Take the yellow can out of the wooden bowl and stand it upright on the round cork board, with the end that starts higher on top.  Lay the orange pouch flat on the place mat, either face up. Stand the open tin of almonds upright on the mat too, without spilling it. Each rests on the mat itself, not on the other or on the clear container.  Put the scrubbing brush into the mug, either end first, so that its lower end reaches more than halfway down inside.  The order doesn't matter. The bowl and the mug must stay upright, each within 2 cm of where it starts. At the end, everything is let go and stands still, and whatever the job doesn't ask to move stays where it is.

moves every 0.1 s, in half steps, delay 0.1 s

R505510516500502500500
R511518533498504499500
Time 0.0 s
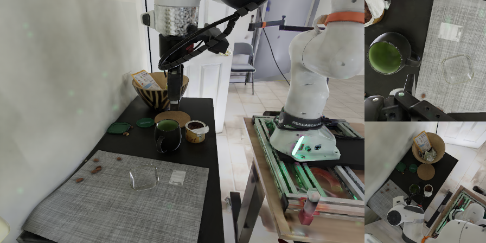C531 R496557360496599512497512401088e606448382

R524542577496510500491
R533560616493514501491
R544574646490516501486
R553578658490518501493
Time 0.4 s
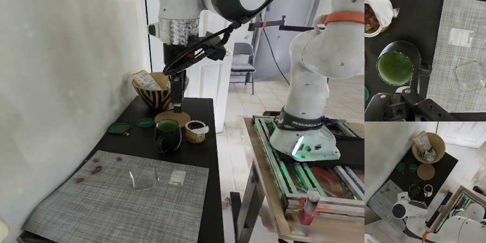C531 R498564371499599511492511401078e606448383

R558578658489518503488
R559576655489518503493
R558576654489518503488
R555576655491518504493
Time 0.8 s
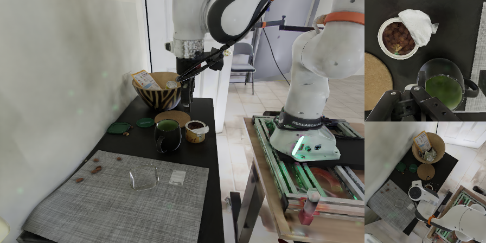C531 R506577395501600506481506402064e606448386

R549574645491516504488
R543574635492514502493
R530560600495510502495
R519546574497506501500
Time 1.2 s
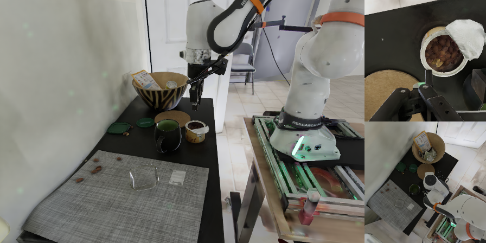C531 R514587417500600501471501404051e602448389

R506528540
R499512522
R495504513
R493498512
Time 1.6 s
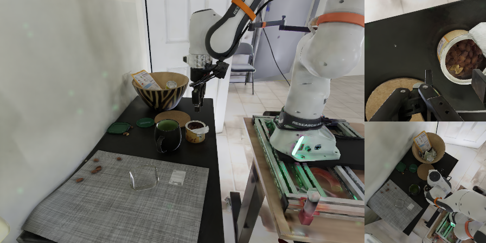C531 R517592422501600500469500405051e597448392

R493498512
R494498511
R496498512
R498500508
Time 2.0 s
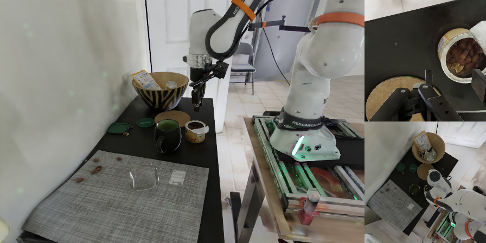C531 R516592423500600500469500405051e597448392

R497500505
hold
hold
hold
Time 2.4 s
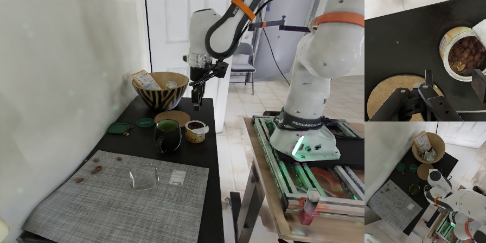C531 R516592424500600500470500405051e597448392

hold
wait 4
R501514498500498500494
R501530498500496500494
R502560496498494499488
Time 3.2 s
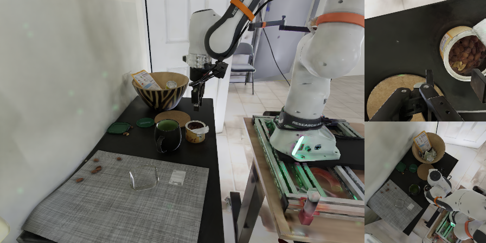C531 R516592424500600500470500405047e595448393

R505586496498490499492
R507594495498492499494
R506594494
R504572493
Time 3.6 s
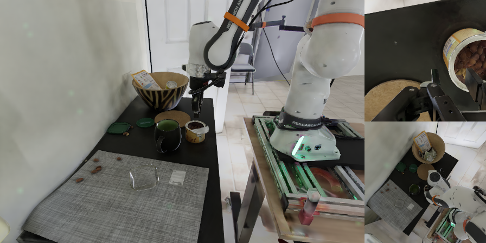C531 R516602425499600501474500403036e586449396

R502552492
R497530494
R494514494
R494506494500502500464
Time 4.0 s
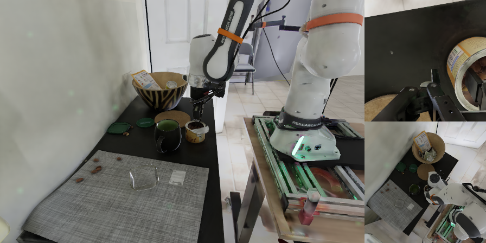C531 R517611425500600500475500403036e576452399

R495500493500502500464
R498500492500502500468
R498500492500502500477
R499500493500502500487
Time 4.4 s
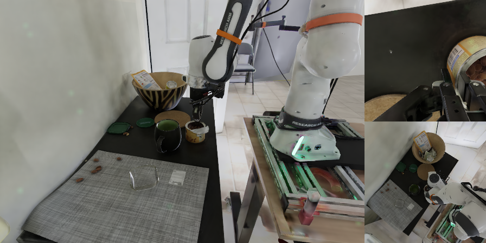C531 R516611424500600500475500403009e575452399

R500500496500504500495
R500502496
R500502496
R500490496
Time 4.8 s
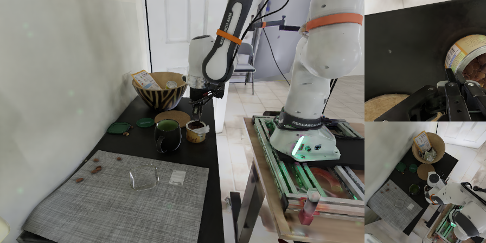C531 R516611424500600500475500403005e575452399

R500480496
R503450495
R506420497
R524380481499494502496
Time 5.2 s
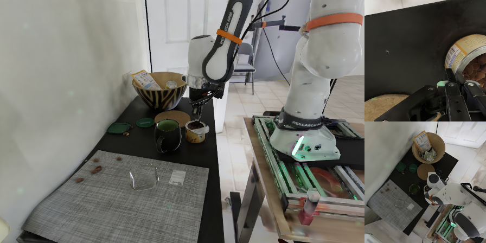C531 R516610423501600500473500404005e577452398

R541352466499490502496
R550348441501482503496
R559358420503474504496
R544396394503456504496
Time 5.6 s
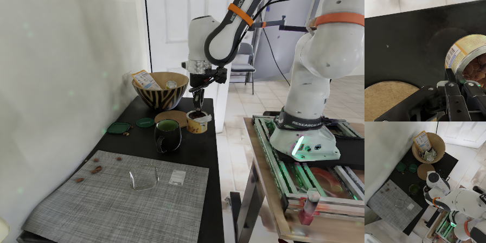C531 R517594418502600498478499403005e595448393

R527432378504442505496
R501474368504432502496
R482504365503428499496
R460532372501438498496
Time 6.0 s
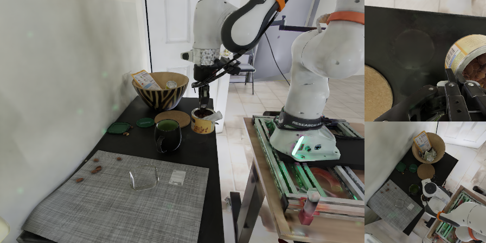C531 R518584399500600499504499400005e612448389

R441550377501446498496
R420568386501458498496
R410580390499466497496
R408584398498472495496
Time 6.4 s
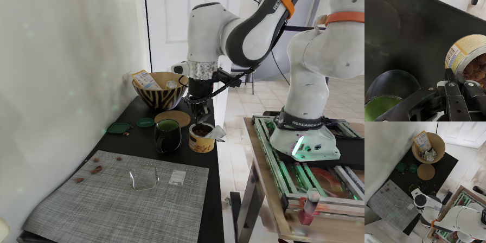C531 R512590380498600501530501405005e601448388

R410582406498478495496
R427564429498484495496
R443548449499488497496
R461526475500492500496
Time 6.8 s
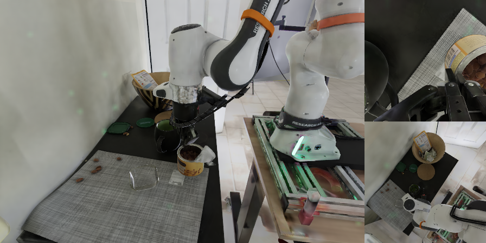C531 R501601366501600499540499408005e579451385

R475508491
R484496500
R489490503
R491490504
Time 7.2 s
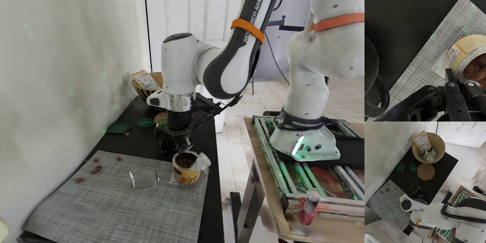C531 R499604363501600499541498409005e573453384

R492490502
R494492503
R495492504
R499494506
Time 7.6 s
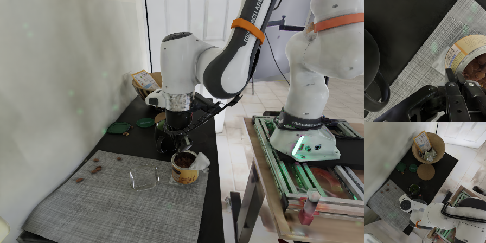C531 R497603363500600499543499410005e573453384

R502496505
R503496504
R504496502
R504496500
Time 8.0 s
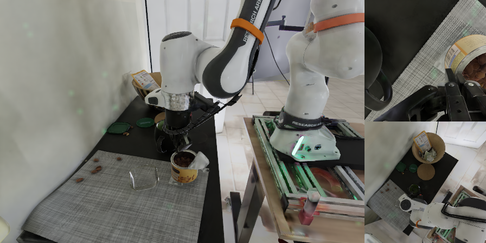C531 R497603364500600499543499410005e573453384

R504496500
R504498500
R506498501
R506500501
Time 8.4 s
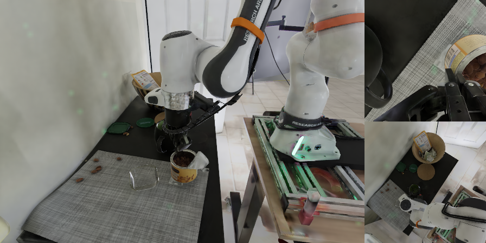C531 R497603363500600499543500410005e573453384

R506500501
R506500501
R504500502
hold
hold
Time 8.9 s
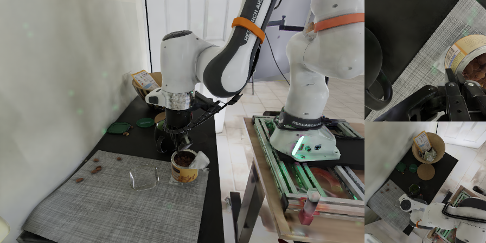C531 R497603364500600500543500410005e573453384

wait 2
R498518499
R498534499
R496544498
R492554498
R489550499
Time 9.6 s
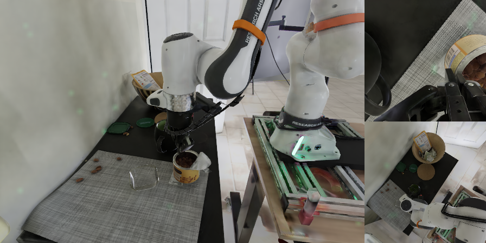C531 R499605364501600500543500410005e572453384

R488544498
R485532499
R482522499
R482516499501500503528
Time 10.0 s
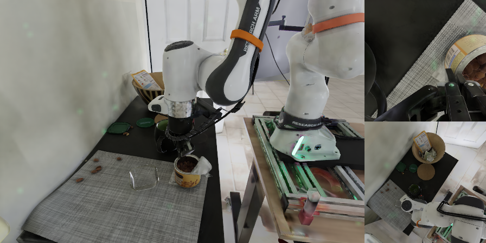C531 R499608364501600500543499410005e569454384

R482514499501500503528
R482514499499500502525
R486514497499500502516
R488514496500500500507
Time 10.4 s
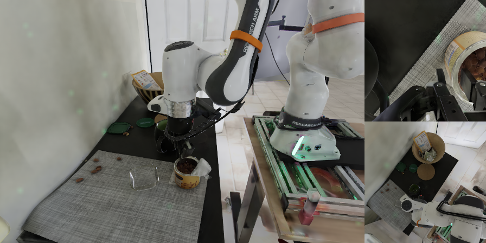C531 R498609364500600500542500409029e568455384

R493512496
R497508496
hold
hold
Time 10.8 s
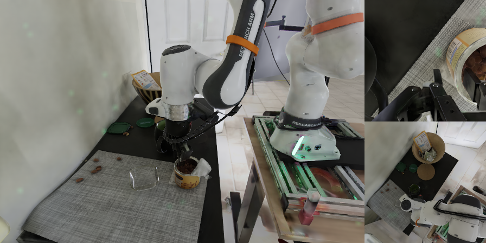C531 R497611364501600500543500410032e566456383

R502494501
R502494501
R502494501
R502494501
R502494501
R502494501
R502494501
R502494501
R504496502
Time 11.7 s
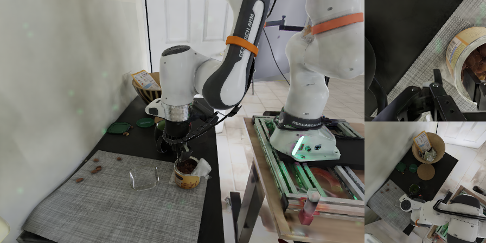C531 R497611363500600500542500409032e565456383

R504498502
R506498501
R506500501
R506500501
R506482501
R506462501
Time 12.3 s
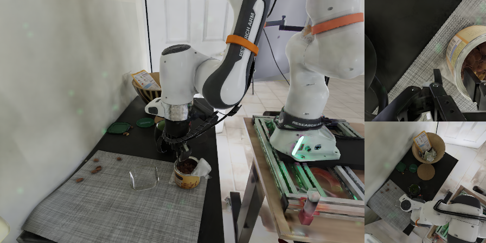C531 R496610363500600500542500409032e566455383

R503422515500506500500
R501388528499514502500
R497366564501530503509
R495358597503546504509
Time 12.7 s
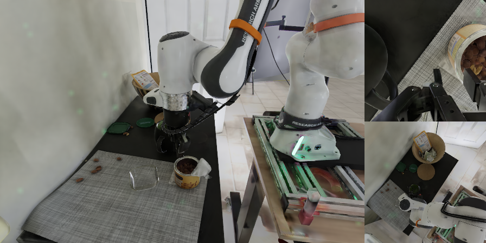C531 R496601366500600502539502408034e574452385

R495376631503556504513
R494400649503560504506
R491432663503562504511
R487456671503562504506
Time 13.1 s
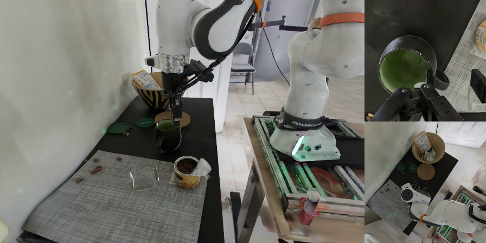C531 R494582386499600504512505401048e590448388

R482472677505562503514
R475476680506562501508
R468476681506562501513
R464476681506562501506
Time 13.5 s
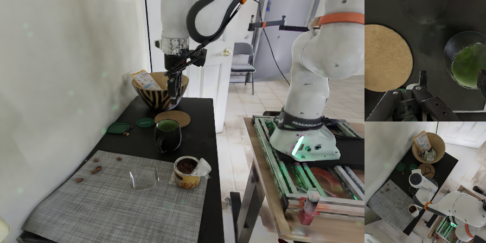C531 R493575413498600507479507402063e594448391

R460482683504562500511
R456486686505562498507
R455490689505562498512
R454490691505562498507
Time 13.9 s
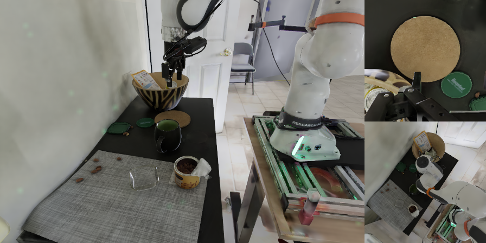C531 R491569440498599511448508415076e590449395

R454494678505558498511
R455496667504554497507
R458504628504540497505
R463508594502528496500
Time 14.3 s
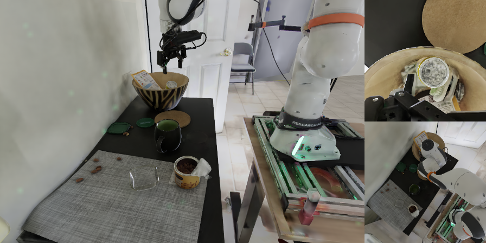C531 R488565466500599514425510434088e582451400

R469514554500516496500
R473516529497508496500
R476516514
R481516510
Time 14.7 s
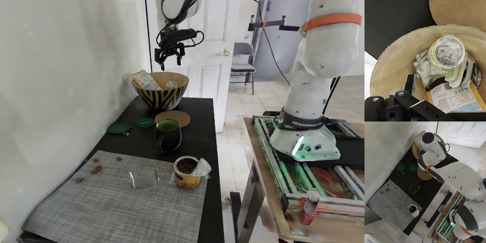C531 R486565474502599515419511442088e576453403

R483516507
R485516508
R485514506
R487512502
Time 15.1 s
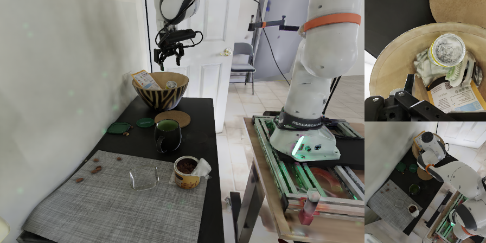C531 R485566475503599515419512442088e575453404

R491506500
R495502497
R499498497
R502496496
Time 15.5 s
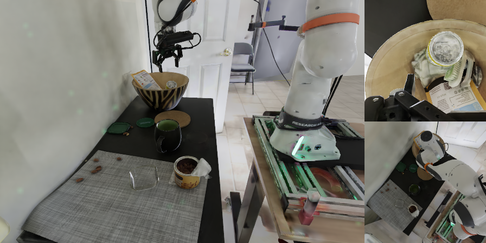C531 R483567475504599514419511443088e572454405

R504496497
R504496497
R504496497
R504496497
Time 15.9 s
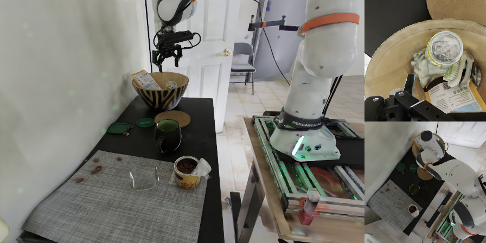C531 R483567475504599514419511442088e572454405

R504496497
R504496497
R504496497
R504512497
R505530498502502501500
R507568499500504500486
R508604502502508501486
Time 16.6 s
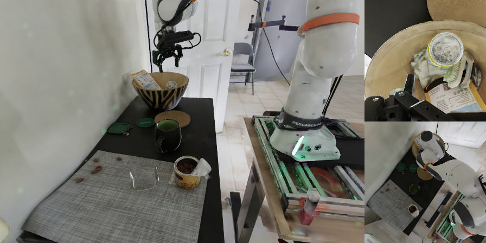C531 R484568475504599514419511442087e572455405

R504624509502508501489
R500630513504508502500
R496608516504506502500
R491584516503504504500
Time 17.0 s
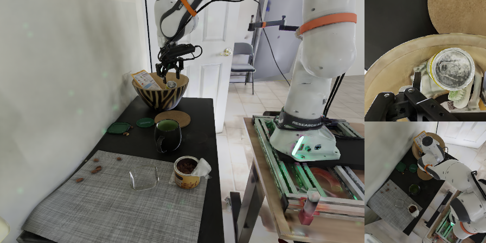C531 R486582475505599513419512443074e568457408

R491556513503504504500
R490536510503504504500
R490522506
R490516506
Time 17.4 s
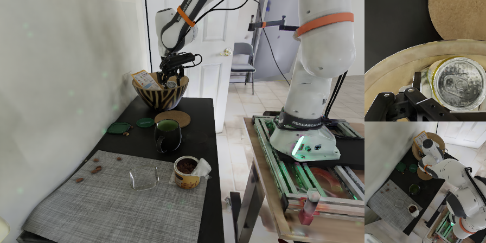C531 R486590476505599513418512444074e563460410

R490514506503502504460
R490514506503502504460
R490514506503502504460
R490514506503502504460
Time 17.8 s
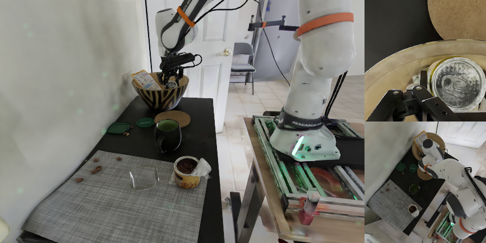C531 R486590476505599513418512444060e563460410

R492516507503502504460
R492516507503502504460
R494506503503502504460
R496496500
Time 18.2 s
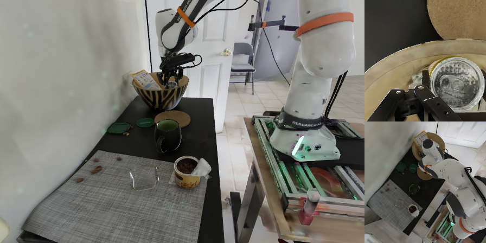C531 R486590476505599513418511444058e563460410

R498470492
R501444485
R501396485
R504350484
R510316478
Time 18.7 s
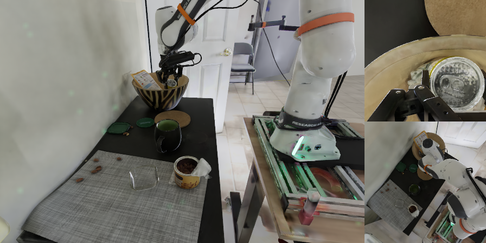C531 R485586476503599513417510445058e566459409

R512298474499500497490
R520312442490500493490
R524334413482498490490
R526362385465498485490
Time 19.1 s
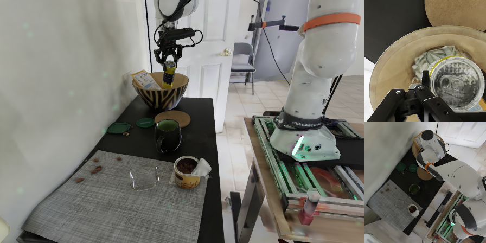C531 R485561472504599511417509445058e576453404

R525380370450498480490
R520420383444496477490
R516452404443496478490
R507528440459496483490
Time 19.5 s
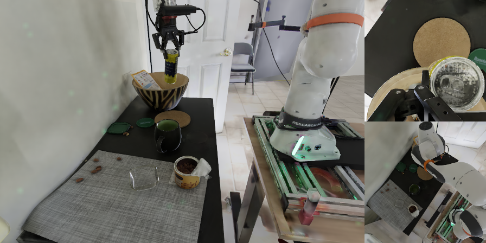C531 R489546453513598486417503444058e580451401

R501592469474496488490
R502638488487496491490
R503660490492498493490
R506648489495498497490
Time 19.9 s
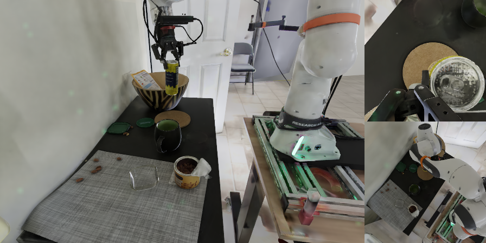C531 R489560446519595473418500443058e573454404

R507630488
R506586489
R503550490
R501514494
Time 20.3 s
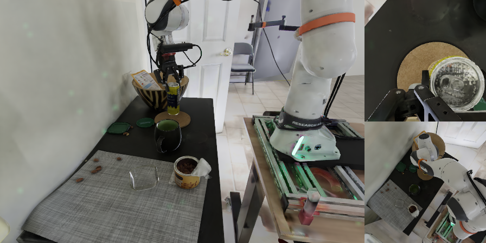C531 R490582445520594472418501443058e564459408

R500492496
R502482496
R503482495
R503482495
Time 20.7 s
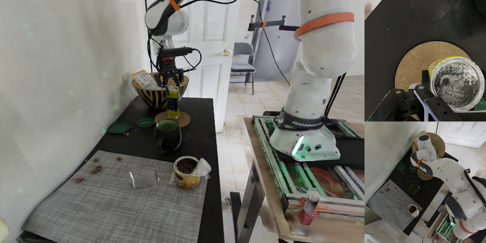C531 R490585445520594472418501443058e563460408

R505482496
R506486494
R508492493
R510498494
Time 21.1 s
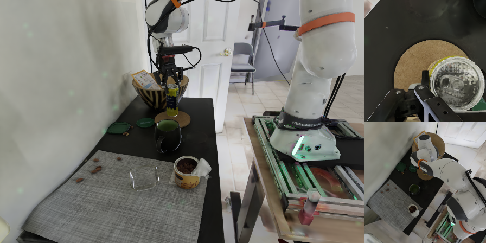C531 R489583445519594472418499443058e564459408

R507502495
R504502497
hold
hold
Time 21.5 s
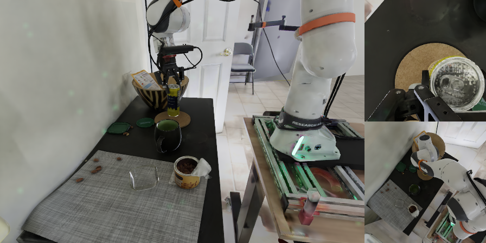C531 R490583445519594472418499443058e565459407

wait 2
R496510503
R495520502
R493542501
R490562501
R488566505
R487562507
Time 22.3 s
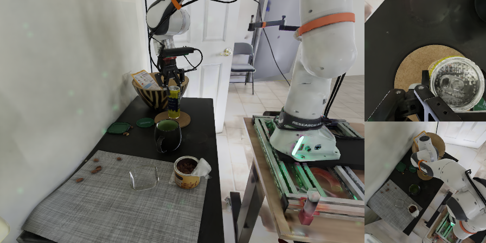C531 R491586444520594471418500443058e563459408

R487548507
R485534506
R485522506502500501519
R485516506502500501519
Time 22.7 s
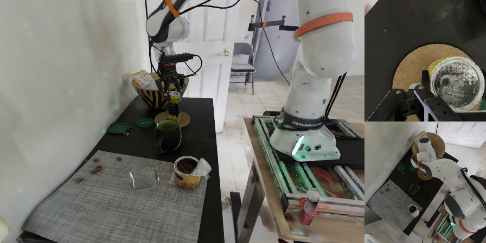C531 R491591444521593471418500443058e561461409

R485512506504500502519
R485512506502500501512
R487514507
R490514506
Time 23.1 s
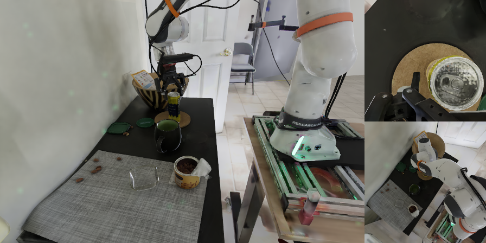C531 R490591444520593471418500442077e560461409

R490516506
R493514505
R495510504
R498506504
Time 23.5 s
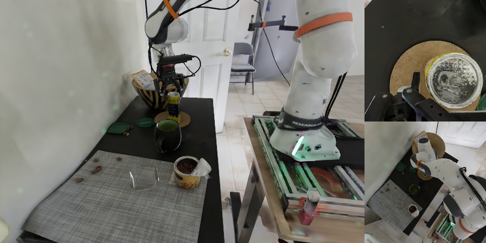C531 R489592444520594472418500442077e559462409

hold
hold
R502496501
R503496499
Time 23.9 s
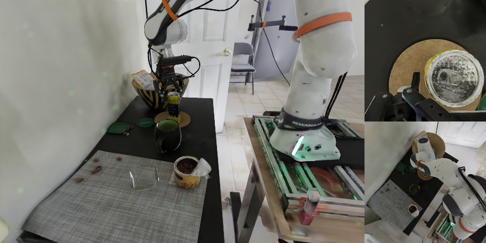C531 R489593445520594472418500442077e559463410

R503496499
R503496499
R503496499
R501496498
R502496496
R502498496
R499484502
R497470505
R490438519500502500500
R484412530500504500500
R471400566503514504500
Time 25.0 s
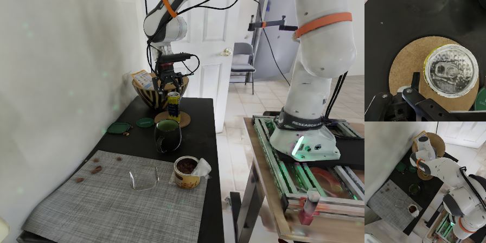C531 R487589446519594471418499443077e559462410

R461402597503522506500
R455434626505532507500
R447468640504538509500
R438510648505540507494
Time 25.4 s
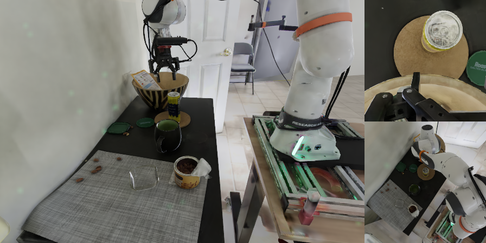C531 R481574460510596472412496453077e561462412

R431540653503540506494
R429554644504538505495
R428556634504534505500
R439546604504526505500
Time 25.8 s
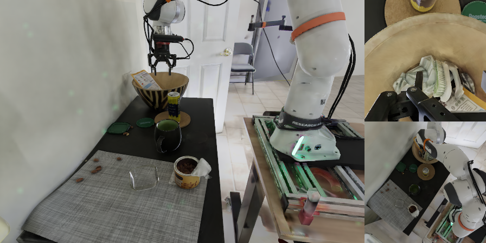C531 R473576481498596473404491473070e556469421

R451534578505518503500
R465522547504510500500
R476514528504506500500
R483510514
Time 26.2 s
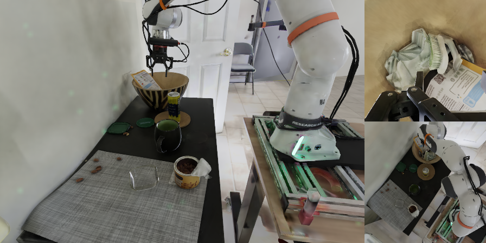C531 R468580492494596474402489482070e551476427

R490508510
R493508510
R493510508
R496510507
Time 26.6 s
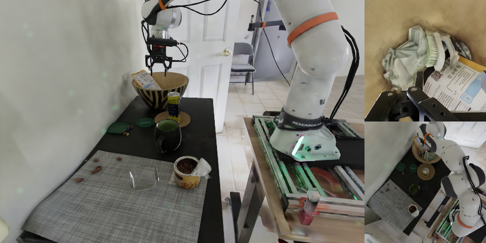C531 R467580492493596474402488483070e551477427

R497510505
R496506503
hold
hold
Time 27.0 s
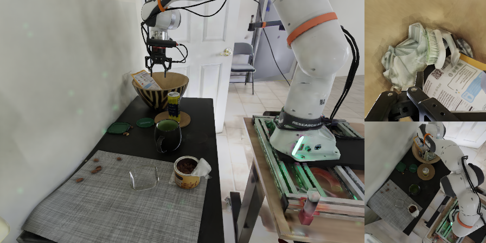C531 R466581493494597475402489483070e550478427

hold
hold
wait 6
R499514488507504495500
R496528482514510491500
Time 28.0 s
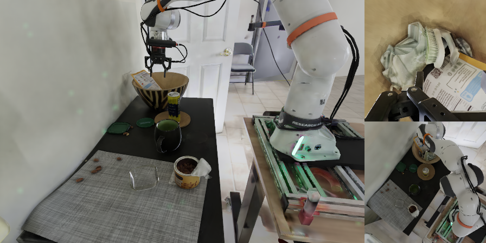C531 R466581493494597476402489483070e549479427

R497558471521514486500
R502580462528516481500
R510588469523510483500
R514588478516506488500
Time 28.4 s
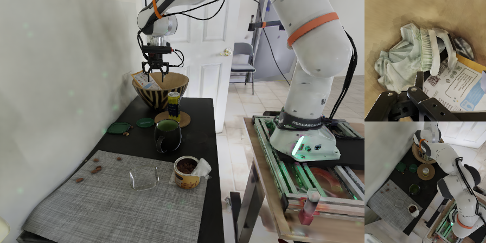C531 R463589490496599484401495490070e547479423

R519568494508502493500
R521550507506500494500
R519530508505498496500
R513516505
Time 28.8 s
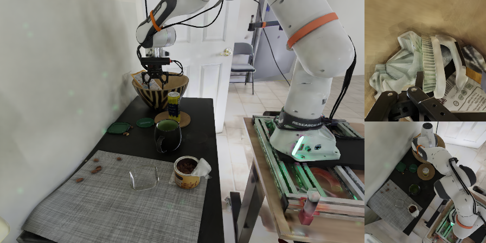C531 R463599487499599488400498492070e544481421

R512508504
R510506503
R511506501504498497460
R511506501504498497460
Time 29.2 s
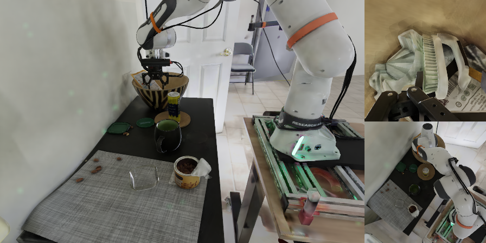C531 R464600487499599489400499492068e543482422

R509504500501498498460
R504500497500500500460
R503500495500500500460
R503500495500500500460
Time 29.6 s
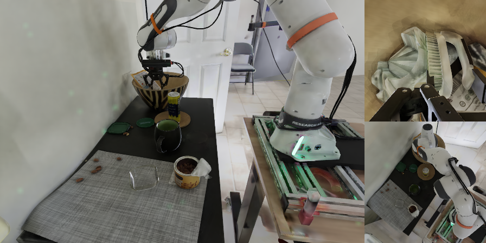C531 R465601488500599490400499491048e543482422

R502486496498500499460
R503472499
R503428499
R503386499
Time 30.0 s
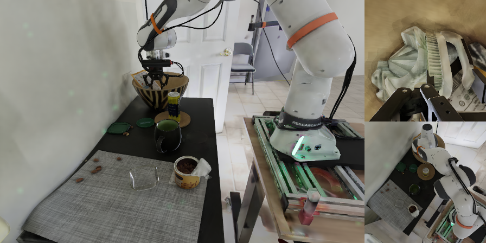C531 R465600488500600491400500491048e544481421

R505340496
R504310493498502499490
R510314469503506499490
R517332443508508498490
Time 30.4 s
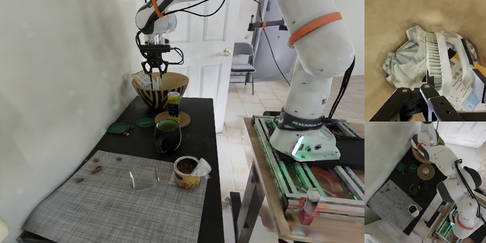C531 R464580488500600491400499491048e549473418

R526368401515512497490
R537398365521516495490
R545428340523520494490
R550446332527522496490
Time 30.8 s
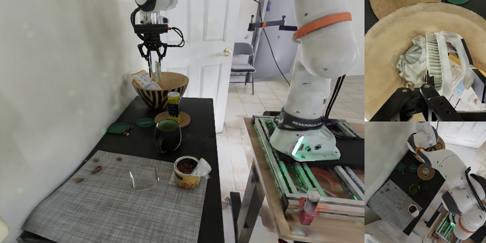C531 R466560476502600500400502497048e560462409

R556468330530524498490
R559482332532524499490
R558500334531524501490
R554510336531524501490
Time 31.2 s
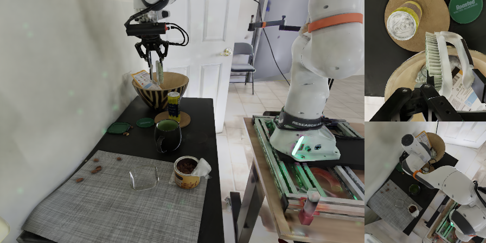C531 R471556450507598517401506509048e573453398

R551522343529524502490
R548532349529524502490
R547540355528524499490
R546544356527524496490
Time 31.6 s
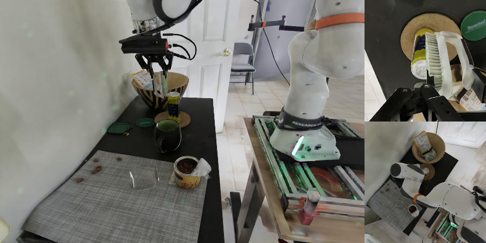C531 R478560424509594532402503520048e581450392

R541540370525522495490
R533536384524522497490
R521526418520518497490
R511520447514514496490
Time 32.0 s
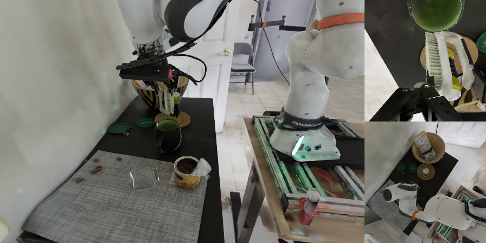C531 R485567402513589543404500529048e581450388

R501510478507510495490
R495502497505508496490
R490496506502506496490
R488494505502506496490
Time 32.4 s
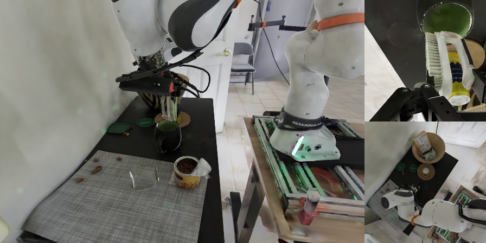C531 R487570396515587546405499532048e579451386

R488492505502504496490
R488492505502504496490
R489494503
R490498501
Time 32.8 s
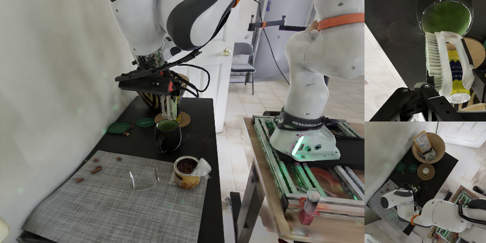C531 R487569397516587547406499533048e578451386

R493502501
R496502498
hold
R502500496
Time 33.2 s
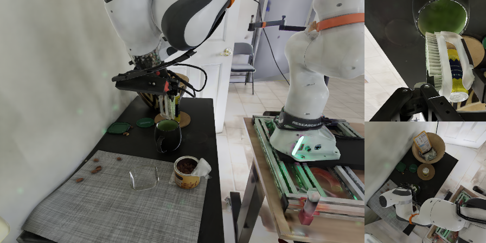C531 R485569397517586547406500534048e576451385

R505498496
R504498497
R505498498
R504498500
R504498500
R504498497
R504498497
R504498497
R504498497
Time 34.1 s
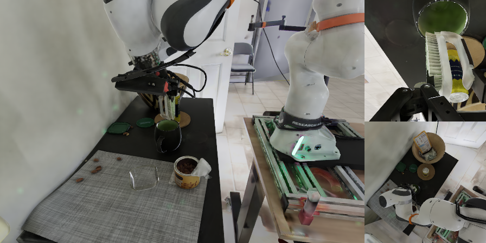C531 R485569397517586547406500534048e576452385

hold
hold
hold
hold
R504502502
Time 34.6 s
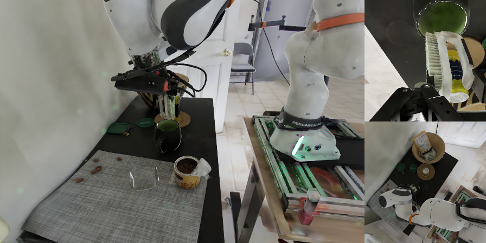C531 R485569397517587547406500534048e576451385

R504502502
R504502502
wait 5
R497516501496500503490
R496530503495500504490
R496556503494500506490
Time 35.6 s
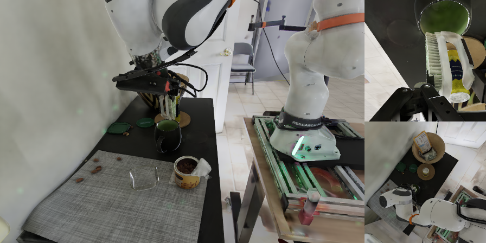C531 R486570397517587547406500534048e577451386

R496576503495500504490
R494592503
R489602503
R485600503
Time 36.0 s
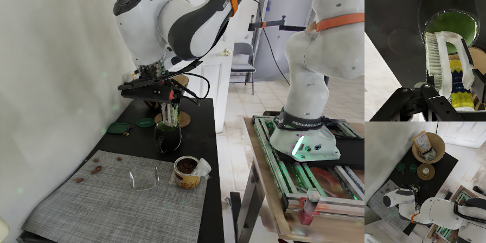C531 R488578396516588544406501533048e575452386

R481594506504502505490
R483576507504502505490
R483558507504502505490
R483536507504502505490
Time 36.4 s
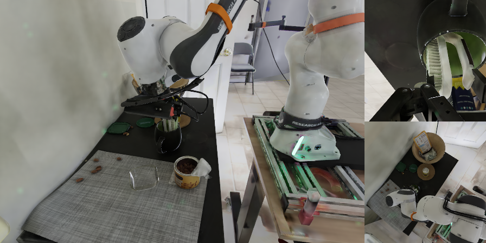C531 R488589396517589543406501534048e568455385

R483522507504502505490
R481514506504500505514
R481512506504500505512
R481512506504500505512
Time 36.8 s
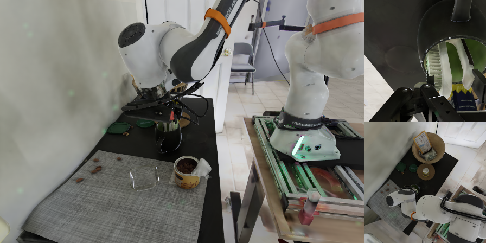C531 R488591396517588543406501534051e567455385

R481512506504500505505
R484512505
R486512504
R489508503
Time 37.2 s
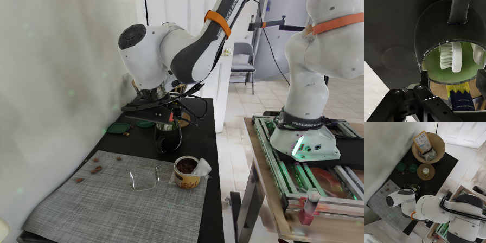C531 R487592397515588545406499534060e566456385

R493504501
R496500500
hold
hold
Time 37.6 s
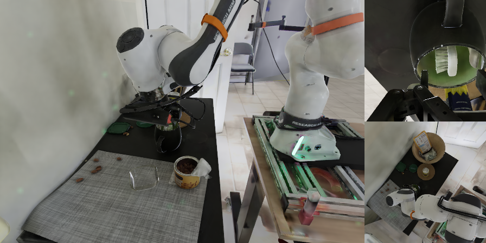C531 R485593397515588545406499534060e564457385

R503496499
R503498499
R503498499
R503498499
R503498499
R503498499
R504498502
R504480502
R504462502
R499434515497500501500
R493410530496500503500
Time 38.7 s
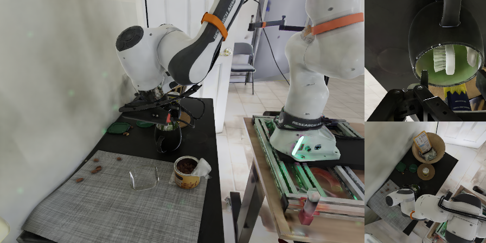C531 R485592397515588545406498534060e565456385

R479418573488498505500
R468436610483498507500
R460460637477498508505
R450476648475498512505
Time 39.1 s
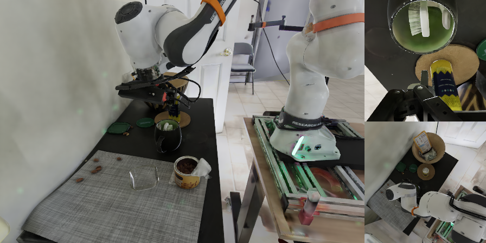C531 R480581409511590543406495534060e571453388

R446486646473498513507
R440486640475496514500
R435488638475496514500
R429492639475496514500
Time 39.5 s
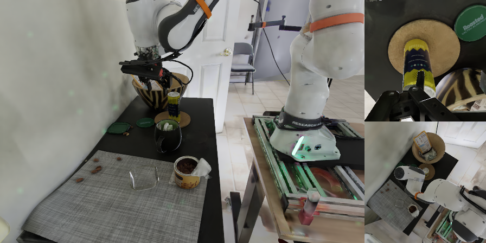C531 R473576434504594533407492535068e571454395

R426496642477494513500
R421498646477494513500
R417498649477494513507
R415498649478494515507
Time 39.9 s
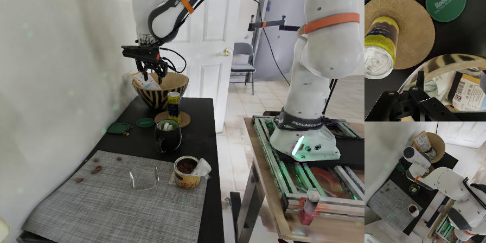C531 R465573456497598522407489535069e566457402

R413498653478494515507
R414498651478494515500
R413500648477494513500
R411502647478494511500
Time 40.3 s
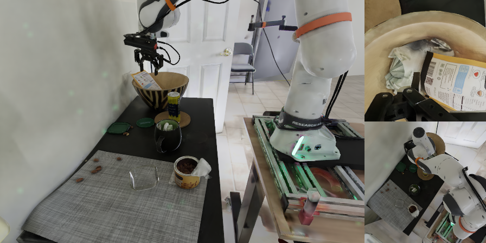C531 R457571480489599513408485536077e558464412

R410506640481494510500
R410510633481494510500
R420514602485494508500
R431514574487494507500
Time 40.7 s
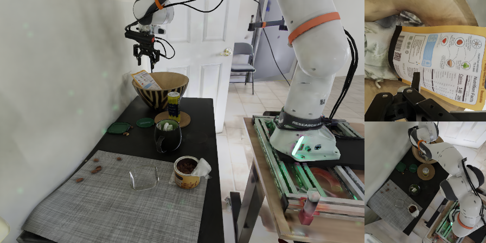C531 R449570502484599505409484537077e550476424

R444512536490494506500
R456506510493494505500
R466502495495494504500
R474498488496494503500
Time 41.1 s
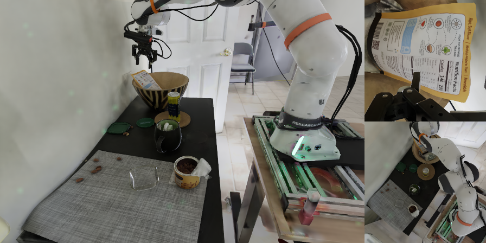C531 R444572511483598503409483537077e546487431

R481498485495494502500
R483500486495494502500
R486502488496496503500
R490504493
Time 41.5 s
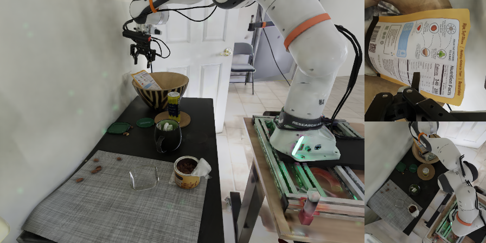C531 R442571510482598501408483536077e545488432

R496504495
hold
hold
R504498502
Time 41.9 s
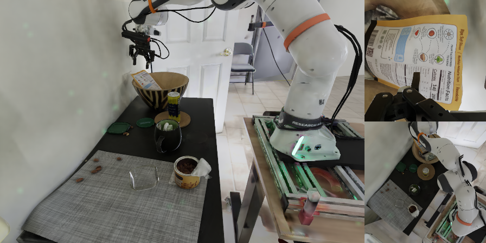C531 R441572509481598500408482535077e544489432

R503498504
R504498502
hold
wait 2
R499510497499498493500
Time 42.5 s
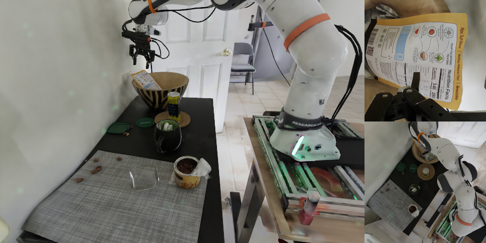C531 R441572509481598500408482535077e544489432

R496520495498496487500
R495548497499496488500
R492574502502498492500
R496582507503500495500
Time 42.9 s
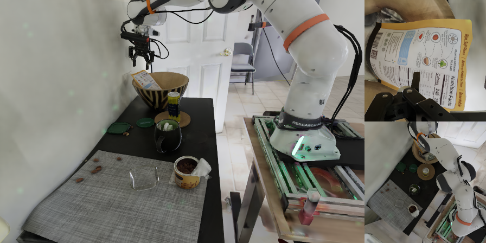C531 R441574507485599498407486534077e543492432

R496576512
R503548511503500495500
R509524509502500492500
R518502505502498488500
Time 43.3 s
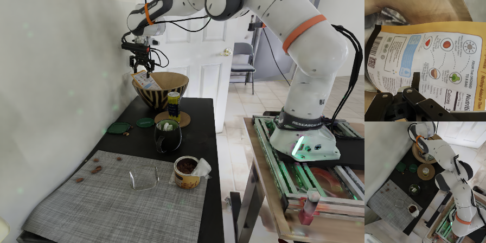C531 R441585506487599496407489534077e541496433

R529492502500498484500
R532486499501498485500
R534486500501500489500
R542478498500500487493
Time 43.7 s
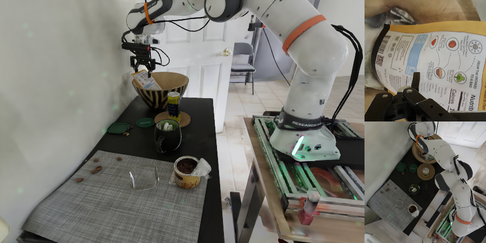C531 R443584506491599495406494533077e541497433

R554466493499500481493
R566456488497500476484
R571448486497500476489
R571448486497500476480
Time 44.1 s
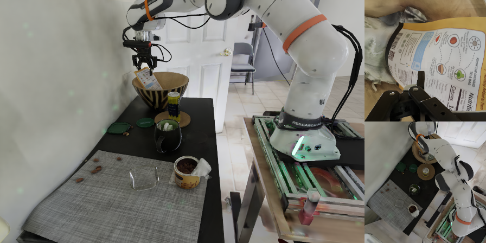C531 R448580504498600492405500533063e541495433

R571450486498500478489
R566456488500500479481
R563462489500500479490
R559470487499500481485
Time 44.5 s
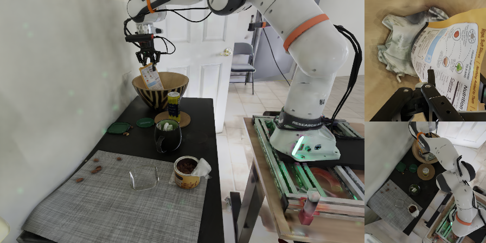C531 R456574502506599489406509532042e543492432

R557476488501502482494
R548484492501502485495
R541488492502502488500
R532492495503502490470
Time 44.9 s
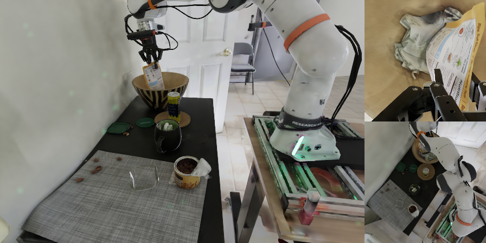C531 R461571501511599488406515531031e543490432

R530494496503502490470
R527496496504502493473
R526496498504502493482
R524496497504502493491
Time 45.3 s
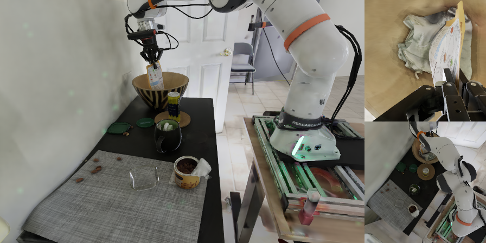C531 R462571501513598487406516531008e544490431

R523496499504502493493
R519484499503502495494
R514472499502502496495
R511438497503502499495
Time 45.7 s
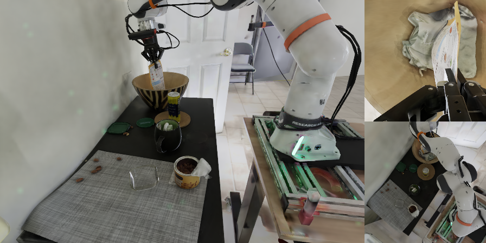C531 R464569501515598488407518531005e544488431

R508408493504502502495
R510368485505500507495
R514342478509500514496
R519352440506498510496
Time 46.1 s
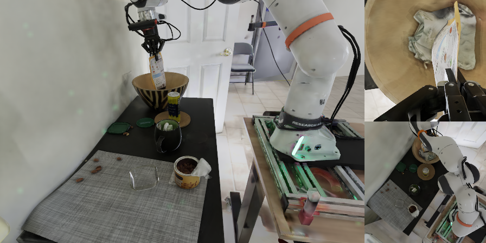C531 R465557501513599491406516532005e547483428

R526374405504498505496
R526418359500496496496
R524452329499494490496
R521482314497492485496
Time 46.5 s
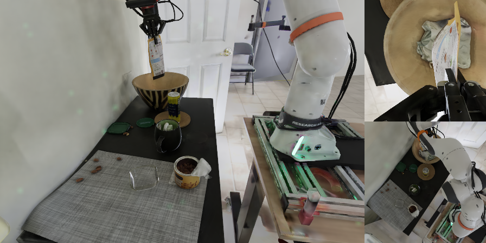C531 R467537488511599493406512530005e555470419

R520498308495490484496
R518506312495490484496
R518510316497490485496
R516508320497490485496
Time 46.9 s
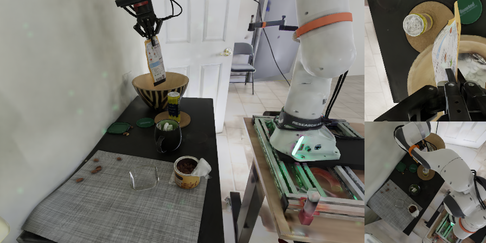C531 R469536458520598492405522524005e560461408

R515508321497492485496
R511506324497492485496
R510504326497492485496
R507504327497490485496
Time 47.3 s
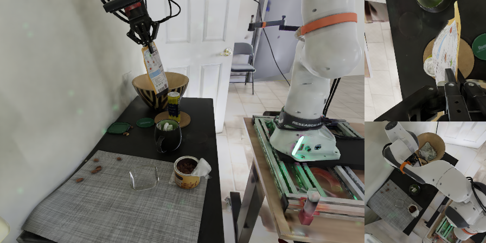C531 R471538429530595491407531518005e563458400

R503504326497490485496
R500502323495492484496
R497502321494492485496
R493504319492494485496
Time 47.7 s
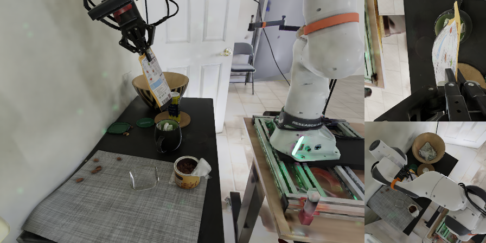C531 R473539402539592494409540512005e563457394

R488508316490494485496
R484510316489494483496
R477508315487494482496
R474508313487496482496
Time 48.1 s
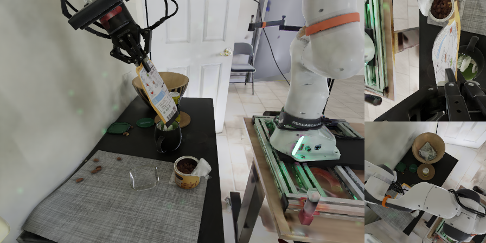C531 R476540375547588496412547506005e560459388

R471506309487496482496
R473516315487496482496
R474524320487496482496
R484554344488498484496
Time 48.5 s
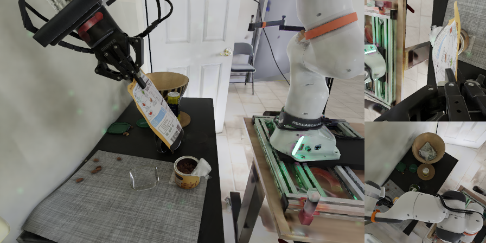C531 R478542348554584497416554501005e552464382

R494578365489500487496
R508614393490502490496
R515638408489506494496
R523644424490506497496
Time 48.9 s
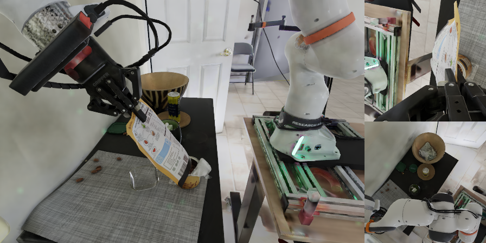C531 R480555330559581498419559497005e546471376

R530638432490508497496
R522602446491508500496
R513570455491508500496
R500532466491508500496
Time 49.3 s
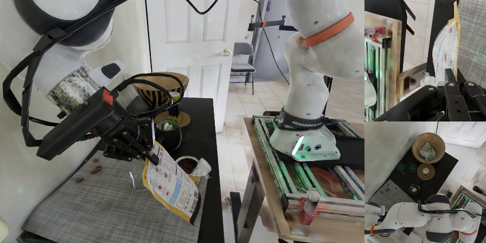C531 R486575323560580498420560497005e543473373

R490510472490508501496
R485500474490508501496
R484498475490508501496
R486496476491508500496
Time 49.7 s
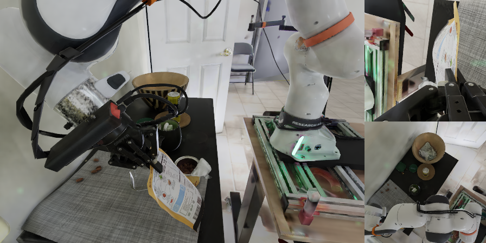C531 R488578322560580498420560497004e543474373

R486496476491508500496
R485498481493508501496
R486498488496506500496
R489498494
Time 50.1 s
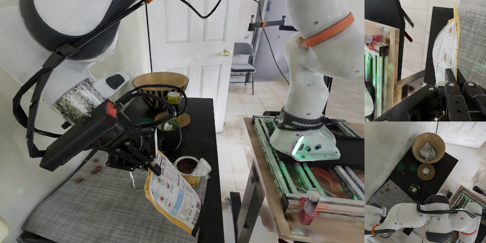C531 R487578319560580494420560497004e543474373

R493500496
R496502495
R497504496
R499504497
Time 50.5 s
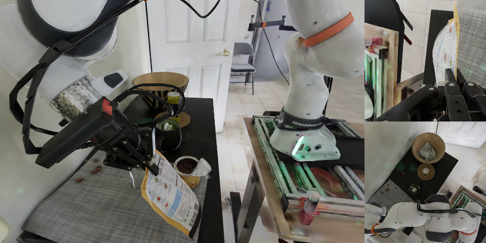C531 R486578319559580493420559498004e543474373

hold
hold
hold
R501496503
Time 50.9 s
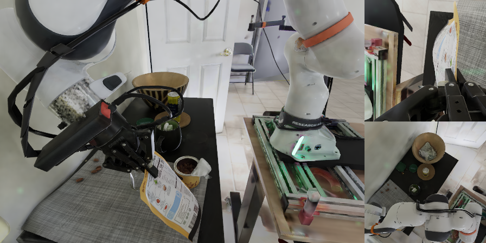C531 R486578318560580492420560498004e542475373

R503496504
R503496504
R503498504
hold
hold
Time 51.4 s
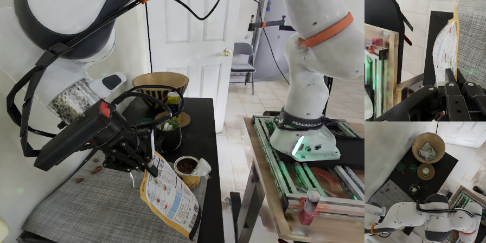C531 R486578318560580493420560498004e542475373

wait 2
R501510503
R502518505499500502496
R503536506498500504496
R504552509497500505496
R504552509497500505496
R504546509
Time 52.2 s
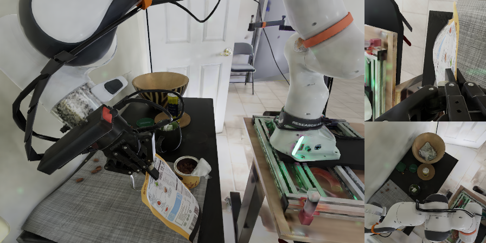C531 R486581319560580492420560498004e542475373

R496526507497498505522
R489508508497498505522
R469516506497498505540
R451530506497498505532
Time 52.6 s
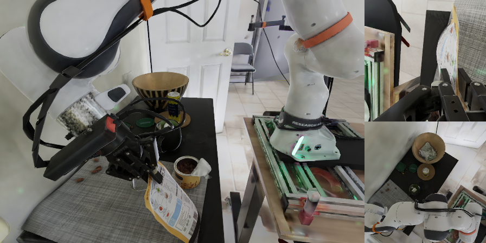C531 R486584319560580492420560499020e541477373

R437552502497496505528
R431572501498496504519
R431588501498494504514
R431594501501494503505
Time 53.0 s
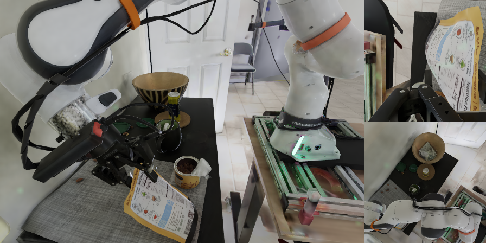C531 R480588319559580490419559500052e537482373

R434596501500494504500
R437594498501492507500
R445590497501492510500
R447584497502492513500
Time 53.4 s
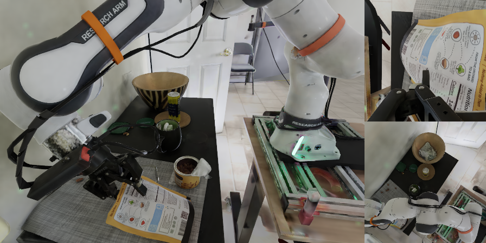C531 R472601319559580489419559500057e530493371

R452576497503492515500
R455570499503492520500
R461556501503492520500
R469544503502492517500
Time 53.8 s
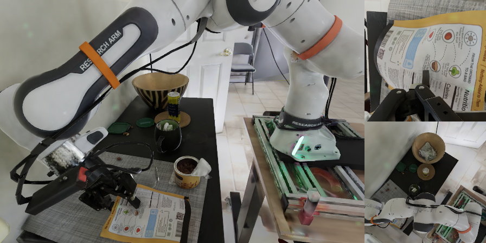C531 R467611319555583490417555501057e527500370

R477528506501492514500
R481518506501492510500
R487514507501492510500
R488514505502492508500
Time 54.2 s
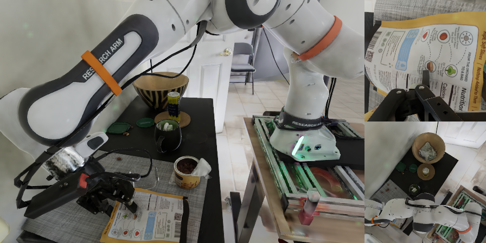C531 R465613318552585490415552501057e527501369

R490512506502492508500
R490512506502492508500
R493510505502494505500
R498508504
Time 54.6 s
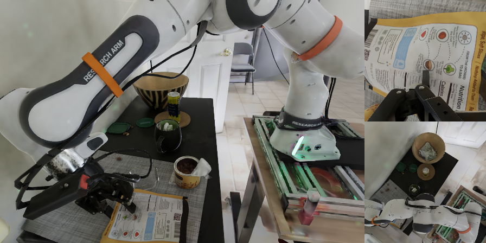C531 R464614319550586492414550499057e527501368

R501506503
R501504503
hold
hold
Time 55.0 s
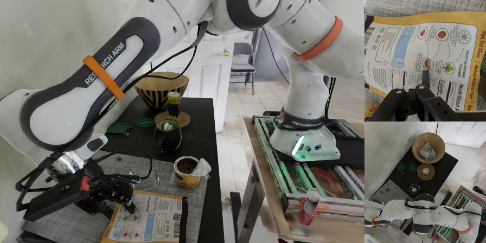C531 R463615319549587493413549498057e527501368

hold
hold
R491500500501500512500
R480500498502500526500
R484462500504500534500
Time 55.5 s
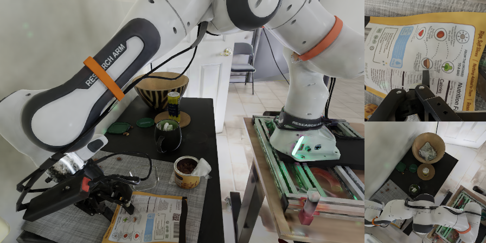C531 R461616319546588493411546498057e528500368

R496418503507500538500
R514372508510500537500
R530346512511502535500
R551338514510504533500
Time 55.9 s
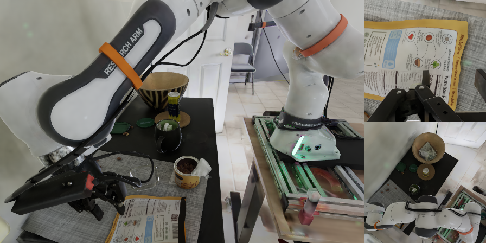C531 R457609317529595494404529497057e533489368

R564340516509504530500
R569360519509506525500
R567378518508506523500
R556412519507506517500
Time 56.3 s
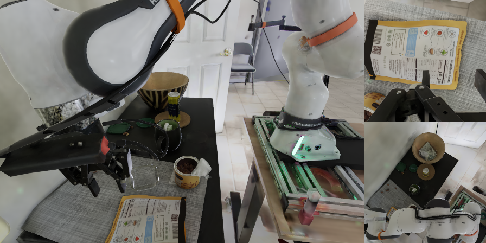C531 R462587316515599497401515497057e548471370

R543438517504506514500
R528466515504506509500
R517484514503506506500
R510494510503506504500
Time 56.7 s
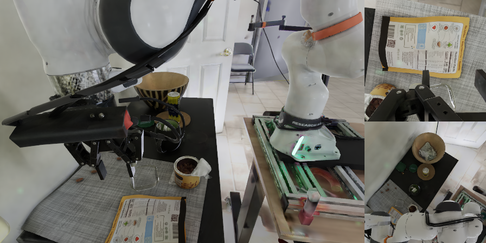C531 R467577317508600498400508497057e557463372

R506496506502506501500
R505494503502506501500
R504492502501506503500
R504492502
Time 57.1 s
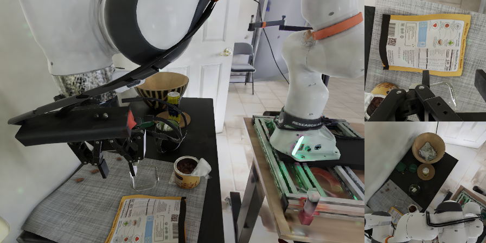C531 R467578318508600498400508498057e558462372

R504492502
R504494502
R502498501
hold
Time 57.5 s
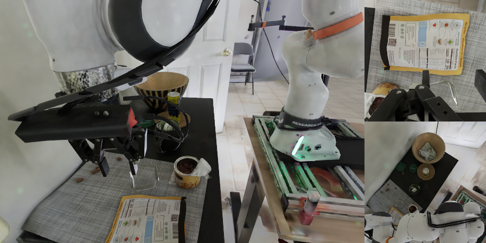C531 R468577318507600499400507500057e559461372

hold
hold
hold
hold
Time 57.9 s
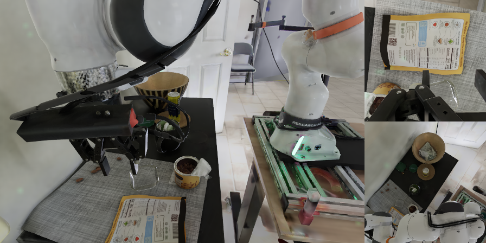C531 R468577318507600499400507500057e559461372

hold
hold
hold
hold
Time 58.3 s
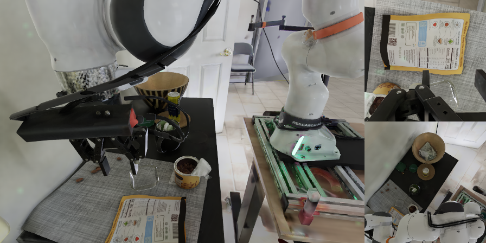C531 R468577318507600499400507500057e559461372

hold
hold
hold
hold
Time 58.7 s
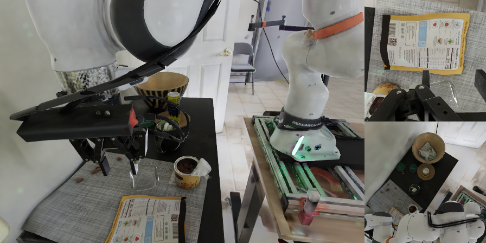C531 R468577318507600499400507500057e559461372

hold
hold
hold
hold
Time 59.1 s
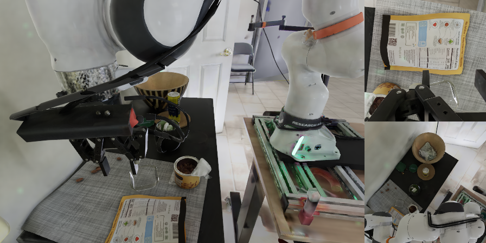C531 R468577318507600499400507500057e559461372

done
